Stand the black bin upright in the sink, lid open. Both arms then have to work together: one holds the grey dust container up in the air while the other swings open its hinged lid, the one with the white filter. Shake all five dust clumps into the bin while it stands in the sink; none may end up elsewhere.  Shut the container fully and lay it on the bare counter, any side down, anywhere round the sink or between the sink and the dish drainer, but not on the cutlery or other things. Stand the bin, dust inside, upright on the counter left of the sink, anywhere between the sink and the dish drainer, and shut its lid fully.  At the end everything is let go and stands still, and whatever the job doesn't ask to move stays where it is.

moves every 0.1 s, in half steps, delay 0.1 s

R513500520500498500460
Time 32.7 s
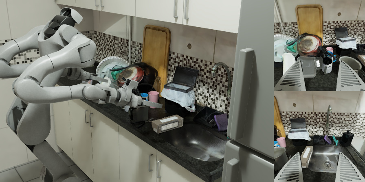C521 R522665638574537556561498421119e384617557 L444665743574536557560502420119e314613643

R524502538500496500460
R548498572501494498460
R564498597502494497474
R575492610504492495482
R576492611502490497500
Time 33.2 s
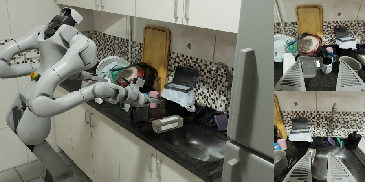C521 R531667652571538560565499424050e396635562 L444665743574536557560502420119e314613643

R579492611502492497500
R578490612502492497500
R579492611502492497500
R580492609501492496500
R578492609502492497500
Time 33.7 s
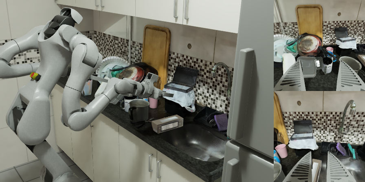C521 R550668682566536566571500429048e427659582 L444665743574536557560502420119e314613643

R578492609502492497500
R574494611502490497500
R574494611502490497500
R574490611502490497500
R572488613504490498500
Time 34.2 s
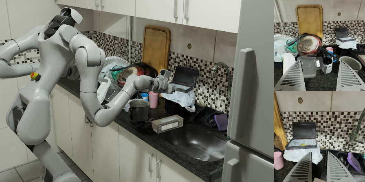C521 R568669708561535571576499435048e451662600 L444665743574536557560502420119e314613643

R569486611504492498500
R564486607504492498500
R549486585504492498500
R537486561504494498500
R517490533
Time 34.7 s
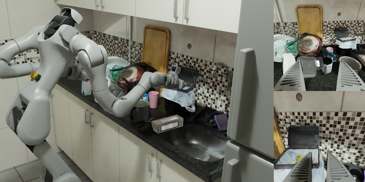C521 R582669729557533575579500439048e466658614 L444665743574536557560502420119e314613643

R504492518
R497494508
R495496506
R495496506
R495496506
R496496505
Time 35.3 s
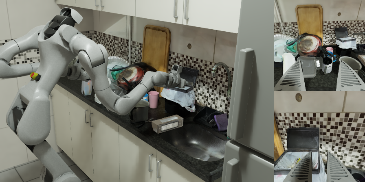C521 R582668731557533575580500440048e469656616 L444665743574536557560502420119e314613643

R498498503
hold
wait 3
R507514510495500504500
R515530519488500509500
R525552529483500512500
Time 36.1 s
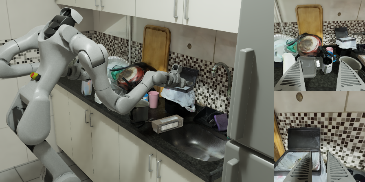C521 R583671733555536575580500440048e471654619 L444665743574536557560502420119e314613643

R534562538480500513500
R535556537484500511500
R534542528491502506500
R525528519
R519522515
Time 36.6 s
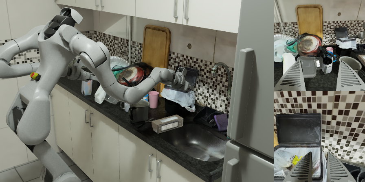C521 R589684742551548571581501441048e479647628 L444665743574536557560502420119e314613643

R514512505497500498460
R510504497497500498460
R508500493498502499470
R506504495497502500492
R506504495497502500492
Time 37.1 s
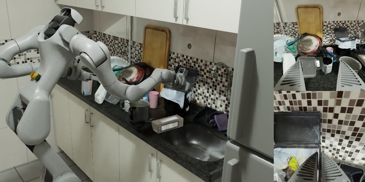C521 R590685744551548571581501441008e480646630 L444665743574536557560502420119e314613643

R508502493498502499492
R503490480501504498492
R501476466501508498492
R494458442504512498492
R490444427507516498492
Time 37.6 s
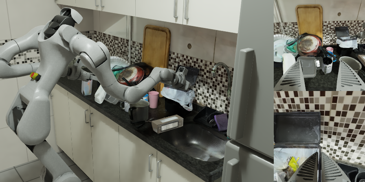C521 R590679737556546569578500437008e477649627 L444665743574536557560502420119e314613643

R485436411511520496492
R481434403511520496492
R478440393511520496492
R479444389512522494492
R481456383512522491492
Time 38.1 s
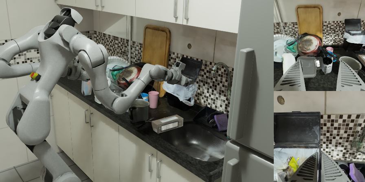C521 R587661713570536562565503424008e462657618 L444665743574536557560502420119e314613643

R482466378510520490492
R486478373510520487492
R487488372510520487492
R487502369507520490492
R489508369505520494492
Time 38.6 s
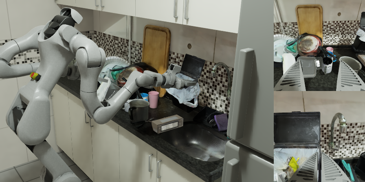C521 R585654682583523551551504414008e443661605 L444665743574536557560502420119e314613643

R491520370502520497492
R491528373501520498492
R494548382500520503492
R498562390500520507492
R507588412497522518492e484496488
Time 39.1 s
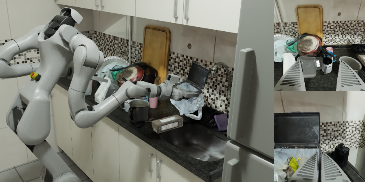C521 R584663650591523535535504406008e430660597 L444665743574536557560502420119e314613643

R515606431495522524492e509502504
R520620460495520524492
R523622483497522523492
R522624507498522519492
R523618523499522514492e534500544
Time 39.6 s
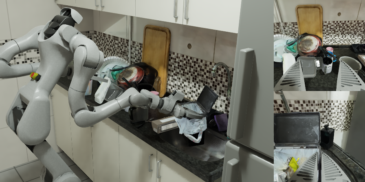C521 R589693639589542515514504401008e432660603 L444665743574536557560502420119e314613643

R522610534501520508492e539500535
R523604535501518506492
R517578533503514502493
R513552533502510501492
R508520519e522504501
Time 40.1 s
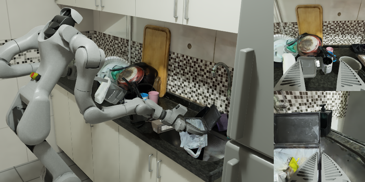C521 R592717645588547501499504400008e438659612 L444665743574536557560502420119e314613643

R506502512e513506487
R507494500
R503498500
R503496502
R503496502
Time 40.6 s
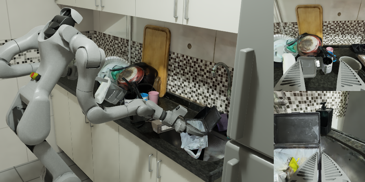C521 R593718646588547501499504400008e441660612 L444665743574536557560502420119e314613643

R502498501
hold
hold
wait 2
R500510500
R500522500
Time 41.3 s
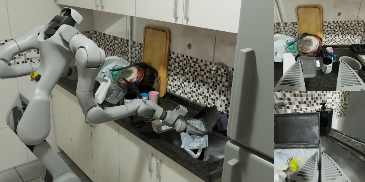C521 R593718646588547501499504400008e441660611 L444665743574536557560502420119e314613643

R502526501
R503522502500498500493e513508480
R502516501e512508474
R502510497
R501506496
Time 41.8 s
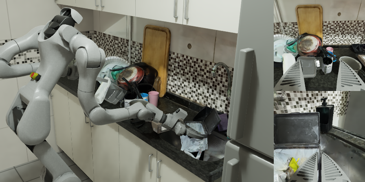C521 R593723647588547501499504400008e443661609 L444665743574536557560502420119e314613643

hold
R499500502500500500535
R499500502500500500535
R499502502500498500526
R499502502500498500505
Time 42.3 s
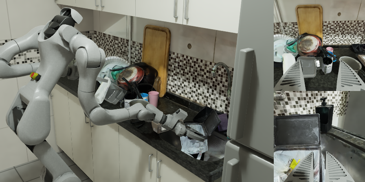C521 R593723647588547501499504400040e443661609 L444665743574536557560502420119e314613643

hold
hold
hold
R492480501
R483458499
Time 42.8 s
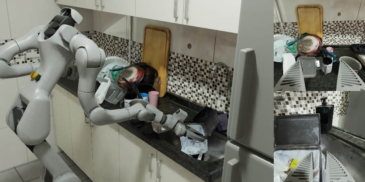C521 R593721647589546502500505400040e442661608 L444665743574536557560502420119e314613643

R463432509499498502500
R446416522496494505500
R436440557496482509540e478502476
R433472585492472514540e496504479
R437490595489468514540
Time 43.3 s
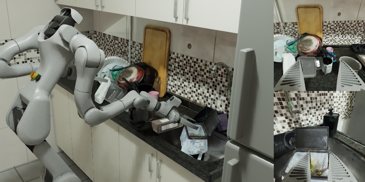C521 R580706659585551512512503401076e437661606 L444665743574536557560502420119e314613643

R441494601492468514540
R442496609493468515530
R444494610492466514513
R446492607493468512500
R449492600493470512500
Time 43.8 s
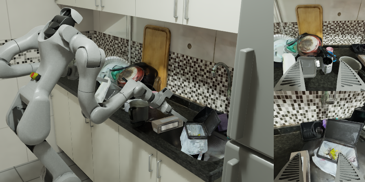C521 R564705686572563531540500408116e441661608 L444665743574536557560502420119e314613643

R462494576494476511500
R474496558497482508500
R488498529498492503500
R496500509
hold
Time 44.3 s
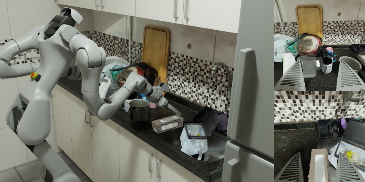C521 R558704699564567538551501414116e446660613 L444665743574536557560502420119e314613643

hold
hold
hold
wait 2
R508522503495500506500
R512542507493500512500
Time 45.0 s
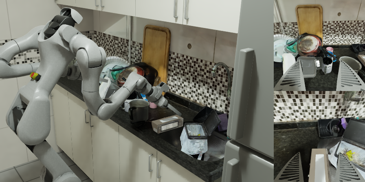C521 R558707699562569537551500414116e448659615 L444665743574536557560502420119e314613643

R518552509493500512500
R518556516494498511500
R516546512498498506500
R516530509e524502491 Le493498510
R509514504502502501460 Le493498510
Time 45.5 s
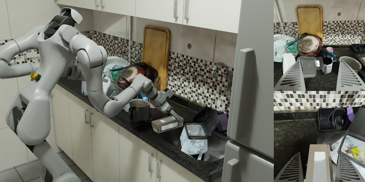C521 R561719701557575534552500415116e454658619 L444665743574536557560502420119e314613644

R508502499500502500460
R506496502503500500460
R503498500503500500460
R503498500503500500460
R502498501502500501460
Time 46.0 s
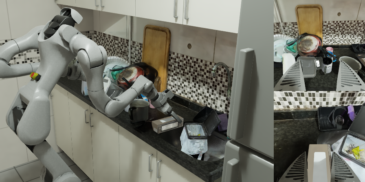C521 R562719701557575534552499414081e455658617 L444665743574536557560502420119e314613645

R503480502505500494490
R503462502508500486490
R497432500515500477490 L513498490497506498476
R495412494519498472490 L527494478494514495476
R480394493525494467490 L552488459489526492490
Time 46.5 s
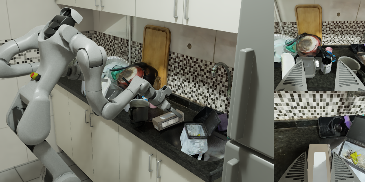C521 R562706702566562542552501415081e449660608 L446665741577536553557499418091e313614647

R469388491528492463490 L570482445486536489500
R450390490530488467490 L579478439486540489500
R437394487532482471490 L580478441486540489500
R427396487532478474490 L580476441484538488500
R421400488532478474490 L580478441484538488500
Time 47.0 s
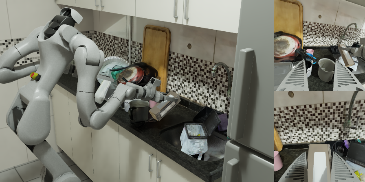C521 R550677701572528564564510424081e437661582 L464661726592533520527482405093e315625662

R421398488532478474490 L578478441484540488500e530566609
R423398486532478474490 L576480443487540487500e538562615
R423396486532478474490 L583482440488538489500
R421398488532478474490 L591482436486538489500
R424402490531478473490 L593486440489530492500
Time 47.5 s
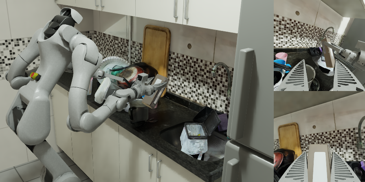C521 R533652700562495578578514439080e430656564 L481657712596525488496468405093e324640683

R429406491529478475490 L594492449495520494500
R446428492522484481490e494496495 L575494464498510496500
R462448494517490488490e493500502 L555500481
R481474495509496494490 L528502493
R490490500 L509500502
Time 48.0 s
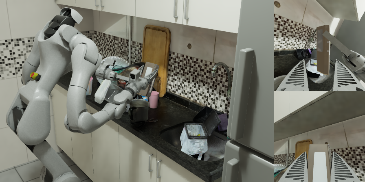C521 R520634698548469582588512454080e428654560 L499656700595520474482464408093e339650696

R496496502 L500502503
R496498502 L500504503
R496498502 L500504503
R496498502
hold
hold
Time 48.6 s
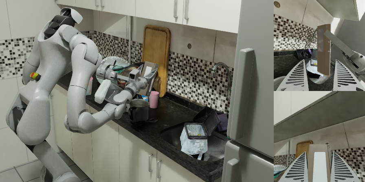C521 R519633698547469582588512454080e428654560 L499656701595520475483464408093e340651697

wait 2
L513500493500502500500
L527500485500504500500
L546502482
L560504478501502498500
L556502480
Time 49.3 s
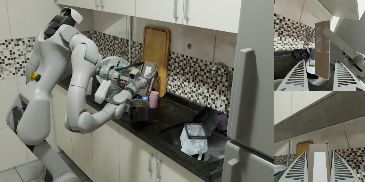C521 R519633698547469582588512454080e428654560 L506657697594521472481464409093e345653699

L548500484
L536498489
L525496494
L513498500501500498460
L504498501500500500460
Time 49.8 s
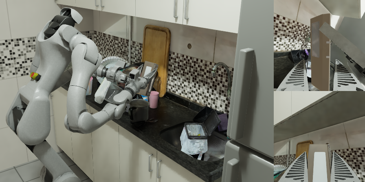C521 R519633698547469582588512454080e428654560 L515658693594520472480465409084e354656701

L502498501500500500460
L500498503500500500460
L500496503500500500460
L500496503500500500460
R500498500500500500524
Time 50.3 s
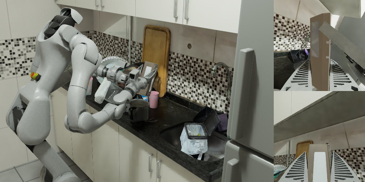C521 R519633698547469582588512454080e428654560 L515658693594521471480465409062e354656701

R500498500500500500524 L500496503
R500498500500500500522 L500496503
R500500500500500500505
hold
hold
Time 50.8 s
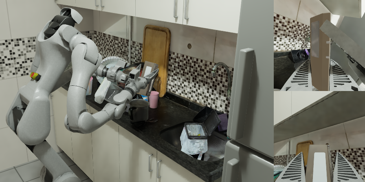C521 R519633698547469582588512454102e428653558 L515658693594521472480465409062e354656701

hold
R490502480
R478504460
R474506448495496494500 L500496497506502495490
R473506447493494487500 L500494497513502490490
R474514435488488476500 L498498496523504483490
R475526423484484468500 L496498495533506477490
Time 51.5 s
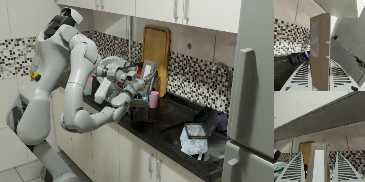C521 R513633686540467586591500458102e429648550 L516656693595516472477475406062e352655703

R488538430479484464500 L496496492537506475490
R497544445479484464500 L496494492537506475490
R508542460481482463500 L498492493538508474490
R516538469482482461500 L499492494538508474490
R523528480482484461500 L501490496538506474490
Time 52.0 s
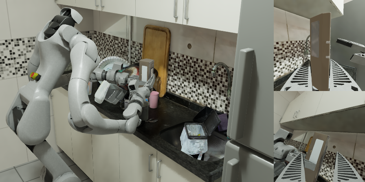C521 R512642673516473595590464475102e441643541 L515653692595502470470512405062e349652706

R524526491482484461500 L501486496536506472490
R524522501482484458500 L501482496536508472490
R530514507482484458500 L502482497538508474490
R533504513483484459500 L505480496538506474490
R535498517483482459500 L505480496538506474490
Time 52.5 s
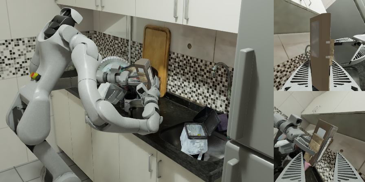C521 R517649674494488599574433496102e460643543 L516648692593490464473549417062e353652711

R536488522482482458500 L504476498538506474490
R533482525482484458500e583486526 L506474499538506474490
R533474525482484458484e582480527 L507472498539506472490
R539466525483484459484 L505472496539506472490
R537460524485484461493 L505472496535506474490
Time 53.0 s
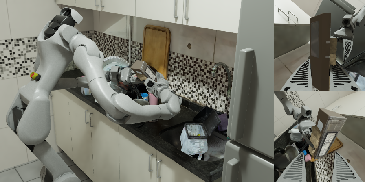C521 R524645679478509597546413518085e480639548 L517641691587482454484578440061e361651717

R533456523485484461500 L505470496534506475490
R525458517489488469500 L506476499526506479490
R520464510493492477500 L504482501518504486490
R509482504496496489500 L503494500510502493490
R506490502
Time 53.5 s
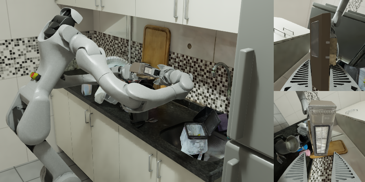C521 R529638683473523593524407529086e493632553 L518636691583479447495590456061e368650722

hold
hold
L501504498
hold
hold
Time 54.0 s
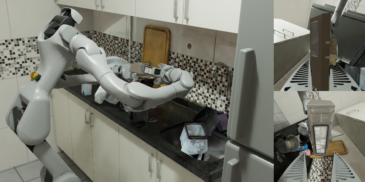C521 R529638683472524593523407530086e494632553 L518636691582479447495590457061e369650722

hold
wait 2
R495502514501502498500
R490504530
R486506542
R486506547
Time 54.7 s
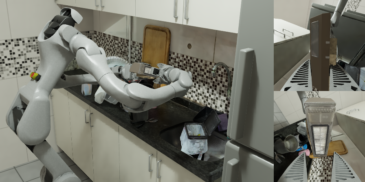C521 R527639687473524593523407530086e494633554 L518636690582479447495590457061e369650722

R491500538
R494498528502502497500
R498498516502502497460
R500500507501500498460
R502500501500500500460
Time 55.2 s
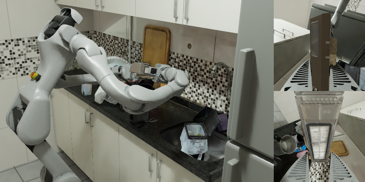C521 R525640693474523594522407529059e494636557 L518636691582479447495590457061e369650722

R502500501500500500460
R500500500501500498460
R500500500501500498460
R513504493498504496490 L502506497500496500490
R525508487498508493490 L505510496500492500490
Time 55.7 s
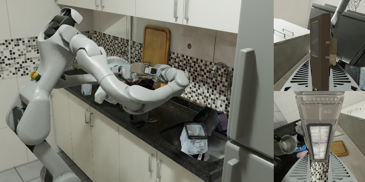C521 R526640693475523594522407529059e493636556 L518636691583479448496590458061e368652720

R545520474494514488490 L512522494498484499490
R559528465491518486490 L514532491498478499490
R579534452490524480490 L520542487498470499490
R595536444491528476490 L524550485500464497490
R598538441492532474490 L523556483500462497490
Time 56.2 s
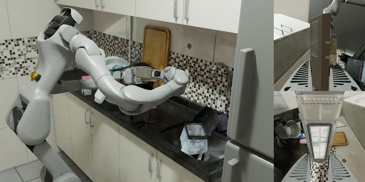C521 R544645683496532595511406532059e488636551 L523643689591477467508591459061e364657704

R596534440493534472490 L523558483497460498490
R592528442498534473490 L523556480497460498490
R588524444499532474490 L523556480498460496490
R585518444502534474490 L523554483498460496490
R582514445505534474490 L522554484498460496490
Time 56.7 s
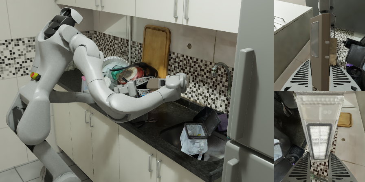C521 R569650669532530590495406533059e476642549 L529656685596473500526590466060e365661679

R570512451508530476490 L521550486500464497490
R558510456509528479490 L520544487498468499490
R547506465508524483490 L517536491498474499490
R537504471508520486490 L513530493498478499490e547500485
R526500479507514490490 L510522497500484497490e538502504
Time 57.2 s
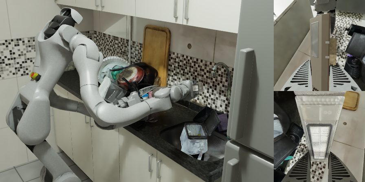C521 R583652659555518581485406531059e464649552 L534666681592470525536590474060e373661665

R517500485506510492490 L507516500500488497490
R509498492504504495526 L504508505500494500490
R502498497503502500526 L502502504e505502506
R500500500500500500525 L499502504
R500500500500500500506 L500502507
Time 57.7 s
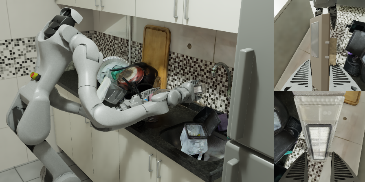C521 R585652657559514580483406529082e460651553 L535668680591470528537589475060e378661665

L500502507
L500500507
L500502507
L499500504
R488498486
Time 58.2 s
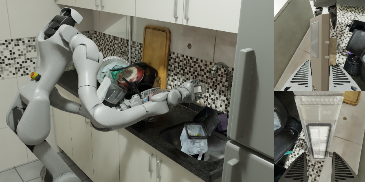C521 R585652657559514580483406529084e459651552 L535668681591470529538589476060e378661666

R477494470
R453494446502498504500
R431502432503496510500 Le504504521
R417518427504492518500 L518508493500502503490e515506529
R413528429506488525500 L533516490504506505490
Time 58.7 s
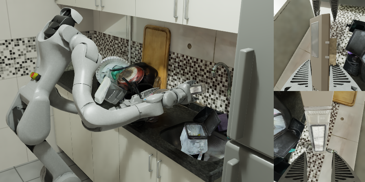C521 R575650643557515581488404526084e451646545 L536668681591470529537590476060e381662668

R417536437509486532500e466450442 L561530479504512511490
R422542441509484534500e480448447 L581538469505516514490
R426542446507484533500 L600540461505520516490
R430538449507484533500 L611542456507522518490e597488561
R446530462506488525500 L610538458508522516490e606480566
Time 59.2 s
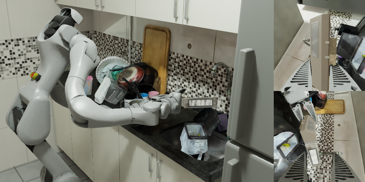C521 R557658629542521589512402517084e445637534 L556679672597482514521594474060e394661677

R461524472502492517500 L605540474509520517490
R478508486501496508500 L583530480507516513490
R491502496 L563514477504512508490
L531506486502506504490
L510498493
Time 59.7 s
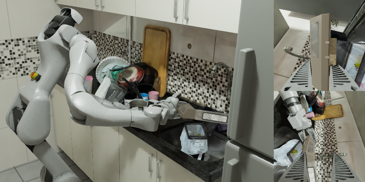C521 R552661625537523590519403516084e445633531 L573687668600492502508597478060e412656685

L501500496
L501500496
L501500496
L501500496
hold
hold
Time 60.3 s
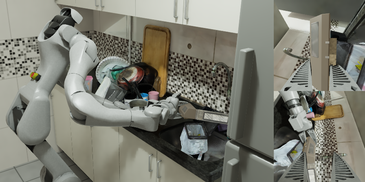C521 R552661625537523590519403517084e445633531 L573686668600492502508597478060e414655686

hold
L503522500500502503490
L503544500501504506490
L510562500499506517490
L519572502501508526490
L516548502502506524490e512492524
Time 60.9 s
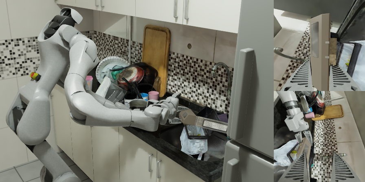C521 R552660625537523590519403517084e445633531 L575699667600504498495597478060e416653688

L512524504501504518490
L513502513501504521490
L516496509501506531490
L515488507500506533490
L515490507500506533490
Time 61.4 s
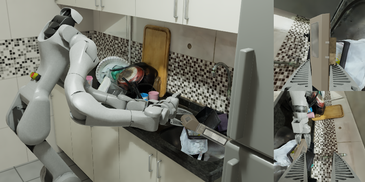C521 R552660625537523590519403517084e445633531 L578704666595529491470593480060e418652693

L517488508501506531490
L521482506500506530490
L522484504500506530490e563452530
L524484505501506531490e576438533
L523490515503504532490
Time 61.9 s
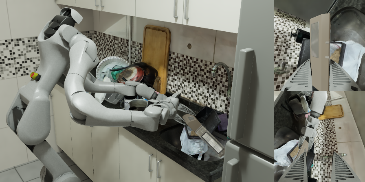C521 R552660625537523590519403517084e445633531 L580705666581557485442579483060e429643697

L524488511501506531490
L524486501500506533490
L523486500501508531490
L518462496502506517490
L514440498e523456513
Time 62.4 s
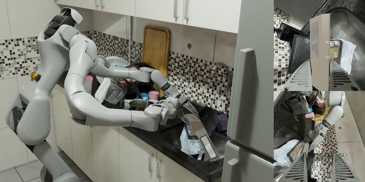C521 R552660625537523590519403517084e445633531 L584703667562576482422561487060e446623699

L507480498e510480510
L505524516
L501508516
L500468500
L504488498
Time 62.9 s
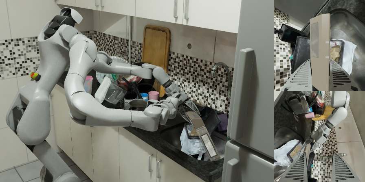C521 R552660625537523590519403517084e445633531 L584699666563576482422561487060e449617700

L501532506
L499530502
L501508496e506486499
L501480496499498492490e483524519
L500462513501494486490
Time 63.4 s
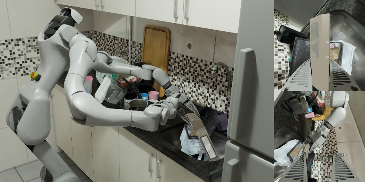C521 R552660625537523590519403517084e445633531 L585702666564575483423563487060e446621702

R500500500500500500460 L486444509498494476490
R500500500500500500460 L477430510500494467490
R496508502505500506460 L455424519499500462490
R493516502512502511460 L441422525500504457490
R487532507518504519468 L422434539503514460490
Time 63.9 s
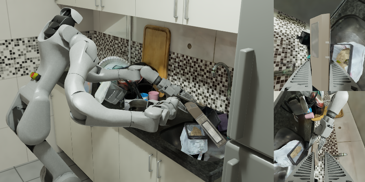C521 R551662625536522591523404514007e445634531 L579681669584552482446583486060e427638714

R484536511526504525493 L407448542504522462490
R483540512529504527500 L397466552505526466490
R486540512529506527500 L390480552507530470490
R487536510528506526500 L391486550508532473490
R487536507526506525500 L396484551507532475490
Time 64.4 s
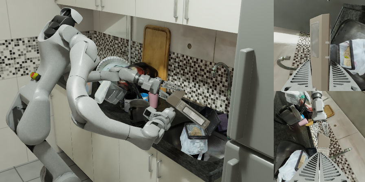C521 R546672628536510593544410493000e445638535 L558670678590527465470595497060e400643730

R492526507521504519500 L421490541505524481490
R495518506515504514500 L445498533505516486490
R502504504508502506500e506502502 L472498517503508492490
Re505498496 L492500511
hold
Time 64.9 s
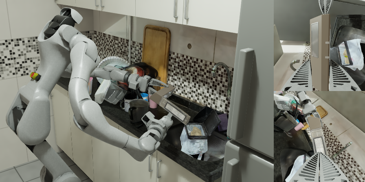C521 R544677629537503593554418480000e445642538 L543667685586517452482598504060e388636740

hold
hold
hold
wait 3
R511502518
R523506535
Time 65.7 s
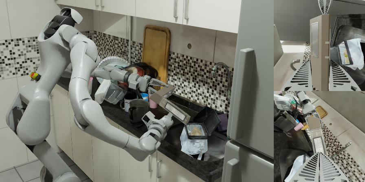C521 R544677631537502593555419480000e446642539 L543667686586517452483598504060e388636740

R536506545
R539506545
R523500553506504509500 L493492500501508506490
R505496559512508517500 L486484499503518510490
R475484582518510526500 L478470499505530514490
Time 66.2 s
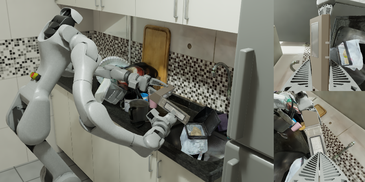C521 R549678643539500592559423475000e447645543 L542666686582520447480598506060e391632742

R459472600522512534500 L474464498508536516490
R449464597522512534500 L476460502509536514490
R449460587520512530500 L480460503507532513490
R454458570515510527500 L486464499506526509490
R459458557513508523500 L488466499504522508490
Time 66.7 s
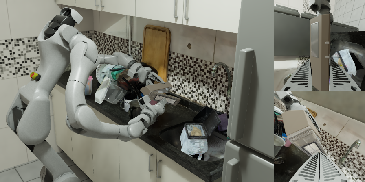C521 R538668667548495588573447457000e433647546 L535660685561534428470594519060e405618749

R464466543511506518500 L490474497502518507490
R472470534509506514500 L492476497504516505490
R480478523506504509500 L496482495502512504490
R486486515504504508500 L498486496500508503490
R492496507 L498492496
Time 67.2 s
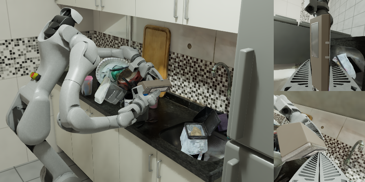C521 R532660674552494585576458450000e425646548 L533656685550538422468592525060e414610749

R495500504 L499496494
R495502481500500500540 L498498493
R493504457499500502540 L498498493
R501514423500508507534 L504508498506498505490
R513524397500516513511 L506520505513498510490
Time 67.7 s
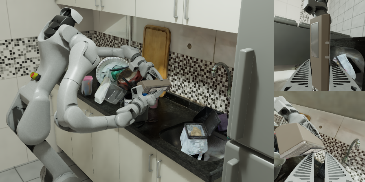C521 R532660667555495583576461448040e420644547 L533657685549540423467591526060e416608749

R534532410503528520500 L507542513526496515490
R546536437502536524500 L511554518535494519490
R555538464502538527500 L511556521539494522490
R560536478502538527500 L513556523537494524490
R563532487502538527500 L515554519537494524490
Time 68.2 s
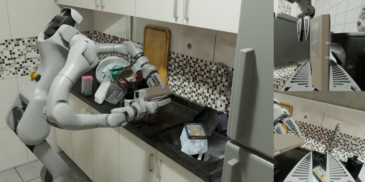C521 R544669652576506564564476427043e411641551 L534672690542569441450572549060e420603748

R564528489503540525500 L515554517539494522490
R564526489503540525500 L515558519539494522490
R564526489503538525500 L514560518539494522490
R564524489505538524500 L515578519539494522490e576464447
R564524491505538524500 L514596518539494522490e582468429
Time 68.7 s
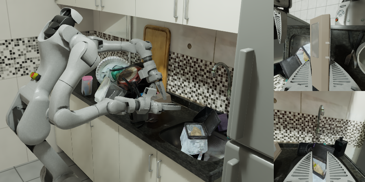C521 R559677649590524536539490408043e411650572 L536690695527592470435540565060e433598740

R563526493503538525500 L518596519529496515490
R565528494503538525500 L514600505518498509490
R565550494505538524500 L504586498506500505490
R565570497505538524500 L496566492
R554590496504528518500e566510575 L495534496
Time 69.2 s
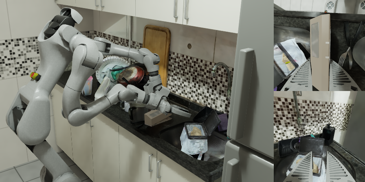C521 R573688646591542509511498401043e420657598 L539710698521597484431526568060e445597727

R540598503503518512500e560512530 L494516498
R526578495501510506500 L497506500
R517556498 L497504500
R508530496e514508485 L497504500
R504510498e509506484 L497504500
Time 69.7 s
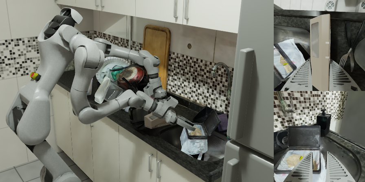C521 R579707646587549499499500400043e430659608 L539713698521597484431526568060e446598726

R502498497 L497504500
L497504500
hold
hold
hold
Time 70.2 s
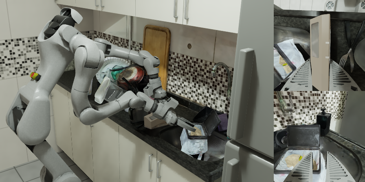C521 R580707646587549499499500400043e432660606 L539713698520597484431526568060e447599725

hold
R511516498 L500512500
R523530500 L500524500
R541550499 L500528497
R552560502e554510498 L498528496502500501490
R547556501e555510497 L500520497
R544542496 L501514496
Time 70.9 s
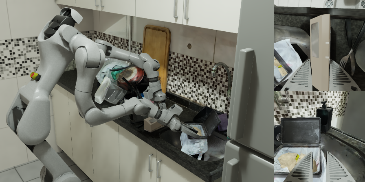C521 R588720646587549499499500400043e439661607 L538719698519597485431524568060e448600722

R531530499 L502506497
R526522499 L501502496
R514510501501500498460 L501500498498500499524
R508500499501500498460 L501500498498500499524
R504498498500500500476 L503500500500500500523
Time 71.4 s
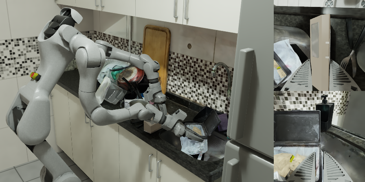C521 R592725646588548499499500400009e444661608 L538720698520597485431525568078e448601721

R503498500500500500492 L501498498500500500505
R503498500500500500492 Le497500508
R503500500500500500492
R503500500
hold
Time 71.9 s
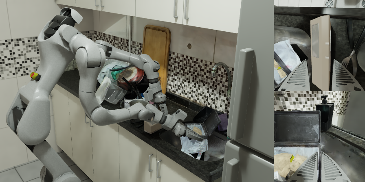C521 R592725646588548499499500400008e444661608 L538720698520597485431525568081e448600723

hold
L499478502
L498454503
R495482504 L495414506498498499500
R490464507501498498492 L493384512497494498500
R482430514504496495492e477504475 L491386531492480494500
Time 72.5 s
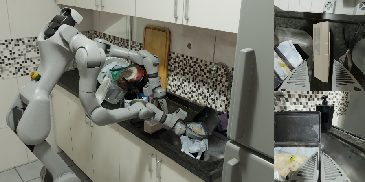C521 R592722647588548500499500400008e444661607 L537709698519597485430525567081e444598729

R474410521505492494492e470504470 L488402549488466493500e431464583
R472390524504490491492 L484440558485458493500e429472574
R466384525504490488492 L493458562484456491500
R465378529504490485492 L491476558483456492500
R468378526503492480492 L486488552480456493500
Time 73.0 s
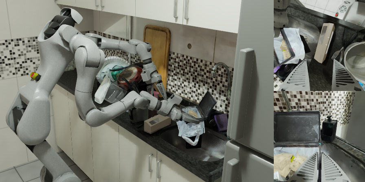C521 R586694654591540509508505400008e437661601 L535690711532593482414537536081e426594747

R471380538503490477492 L485494549480456493500
R474382548502486474492 L482496549482456494500e439502531
R485394569503482480492 L484494548482456494500e442500526
R492412592504476485492 L489486554483456492500
R502432612500472493492 L488490552483456492500
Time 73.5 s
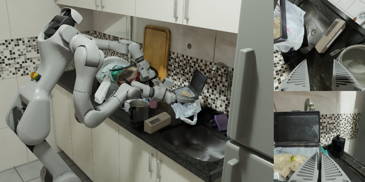C521 R580669670594524524523505403008e437662597 L533687723546587483411546495081e411597754

R507446623498468499492 L484496548482458494500
R505464632497462508492 L484496548482458494500
R505478632494460511492 L484496551482456494500
R507496619492460514492 L484496548482456494500
R508508612489458514492 L482498547482458494500
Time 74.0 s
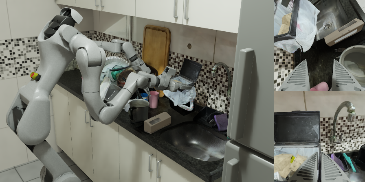C521 R580664701579533552553504415008e455661603 L530684737557581490424548456081e399601757

R510522603489456512492 L483500545482458494500
R514530601490456510492 L482500547481458495500
R518540589491460508492e603466513 L483500542481460495500
R517544586492460507492 L484500541484460495500e474540491
R519530565495470504492 L487504527488470496500e483536489
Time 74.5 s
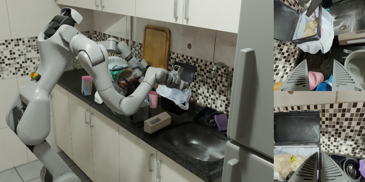C521 R580676726550546574581506442008e478655608 L528681751564576501450543425081e392606756

R523516543497480500492 L487512507488480499500
R512502524498490499492 L494506501493490500500
R507494508 L498502496
R502492504 L500500493
L501498496
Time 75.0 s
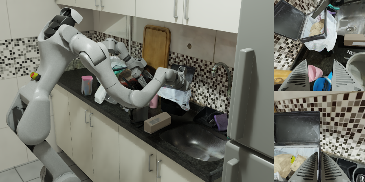C521 R583678731543547577586505449008e488651610 L526682752564576503457540419081e390610755

L501498496
L501498496
hold
hold
hold
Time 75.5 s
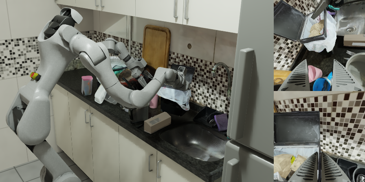C521 R583678732543547577586505449008e488651610 L526682751565576503457539419081e390610755

hold
R500510500501498498492
R498522499
R500530497501498498492
R498530496500498497492
R498522496
R497518498501498498492
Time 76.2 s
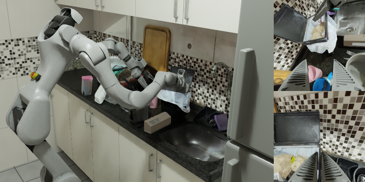C521 R583683731543546577586503450008e487652608 L526682751565576503457539419081e390610755

R498510499 L507494508493498500480
R498508499 L515490514487494497480
R498504499500498500535 L528480526475486496491
R497504500500498500535 L536474532465482496500
R496486492500500500526 L541472539461480495500
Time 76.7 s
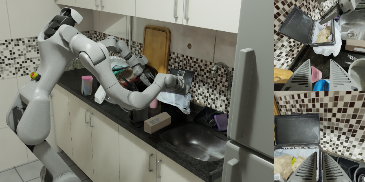C521 R583683731543545578587503451037e487652606 L530679757566575496465526410060e392610755

R491470483500500500505 L542468537461478495500
R484448458 L542468537461478495500
R478436440 L542470537461480495500
R480454414 L542470537461480495500
R482482398 L545464537459480494500
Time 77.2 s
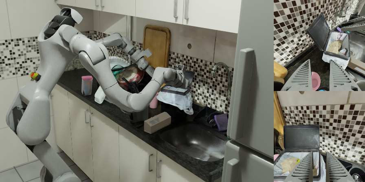C521 R580668721544544579587503451041e486653599 L540672767571569484484494401060e401608754

R483508394 L543464536462480494500
R483520397 L542464534464480495500
R486522419 L533472523472486497500
R486520442 L526474515481490495500
R489510472 L515482507491496496500
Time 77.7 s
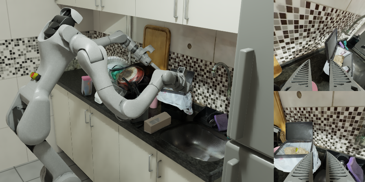C521 R579669699543545578587502450041e483655584 L548666775576561478498467405060e411603753

R492506491 L507492500
R494502501 L504496498
L502496497
L502498497
L502498497
hold
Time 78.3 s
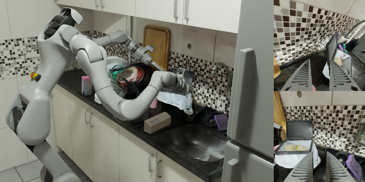C521 R578670698543545578587503451041e482655582 L549665775577560477498466406060e413602752

hold
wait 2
L518500489
L539500479500496500500
L574500459
L596500440
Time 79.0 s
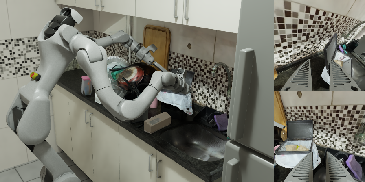C521 R578670698543545578587503451041e482655582 L556665771577560478500466406060e416603751

L565488441515512494500
L522476451528522486500
L487486465535526484500
L473498472537524485500
L469500471537524485500
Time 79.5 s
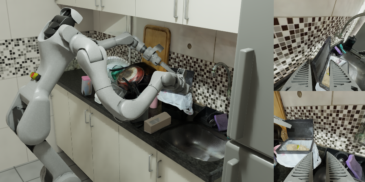C521 R578670698543545578587503451041e482655582 L563660758580556478481488403060e416607749

L469504469535526487500
L469510469535524484500
L470510470535522481500
L469518469536520479500
L469522469535518477500
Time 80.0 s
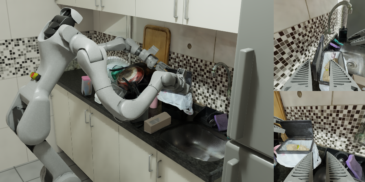C521 R578670698543545578587503451041e482655582 L557660749584550477462523410060e402615751

L471528468535516477500e440546490
L471534468535514477500
L477534467533514477500
L479536471531512479500
L483530479526508482500
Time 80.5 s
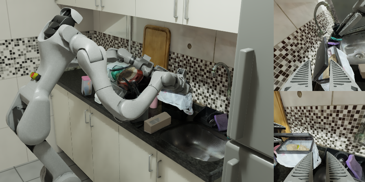C521 R578670698543545578587503451041e482655582 L552665743590539479460554426060e390623749

L486526482522508484500
L491520488516506489500
L494518495510502493500
L485510506506500495500
L475508513
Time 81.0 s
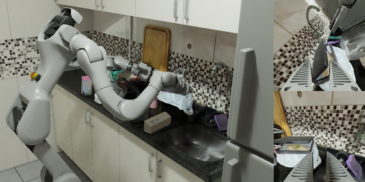C521 R578670698543545578587503451041e482655582 L549670739593532480463568437060e385625748

L458504526
L447500530
L436484531
L430466529503500500500
L444466518
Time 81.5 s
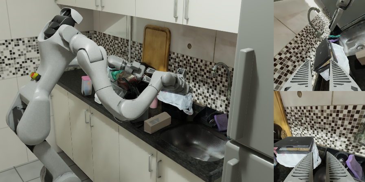C521 R578670698543545578587503451041e482655582 L537665746593531481464570438060e376622749

L461476505e460484500
L482488501e480498497
L491504498
L497506500
hold
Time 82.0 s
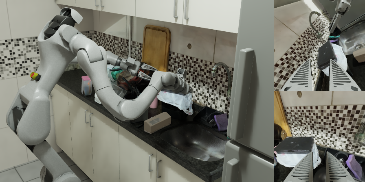C521 R578670698543545578587503451041e482655582 L532662747593531480463570439060e370619750

hold
hold
hold
hold
hold
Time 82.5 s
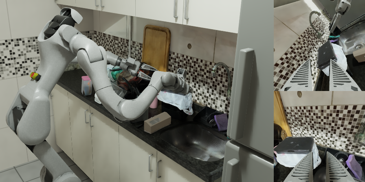C521 R578670698543545578587503451041e482655582 L532662747593531481464570439060e370619750

hold
hold
hold
hold
hold
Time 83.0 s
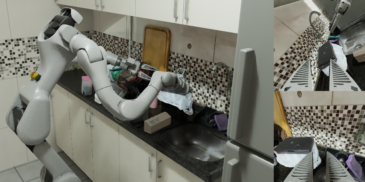C521 R578670698543545578587503451041e482655582 L532662747593531481464570438060e370619750

hold
hold
hold
hold
hold
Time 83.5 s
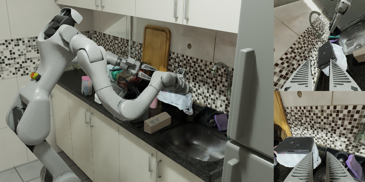C521 R578670698543545578587503451041e482655582 L532662747593531481464570438060e370619750

done
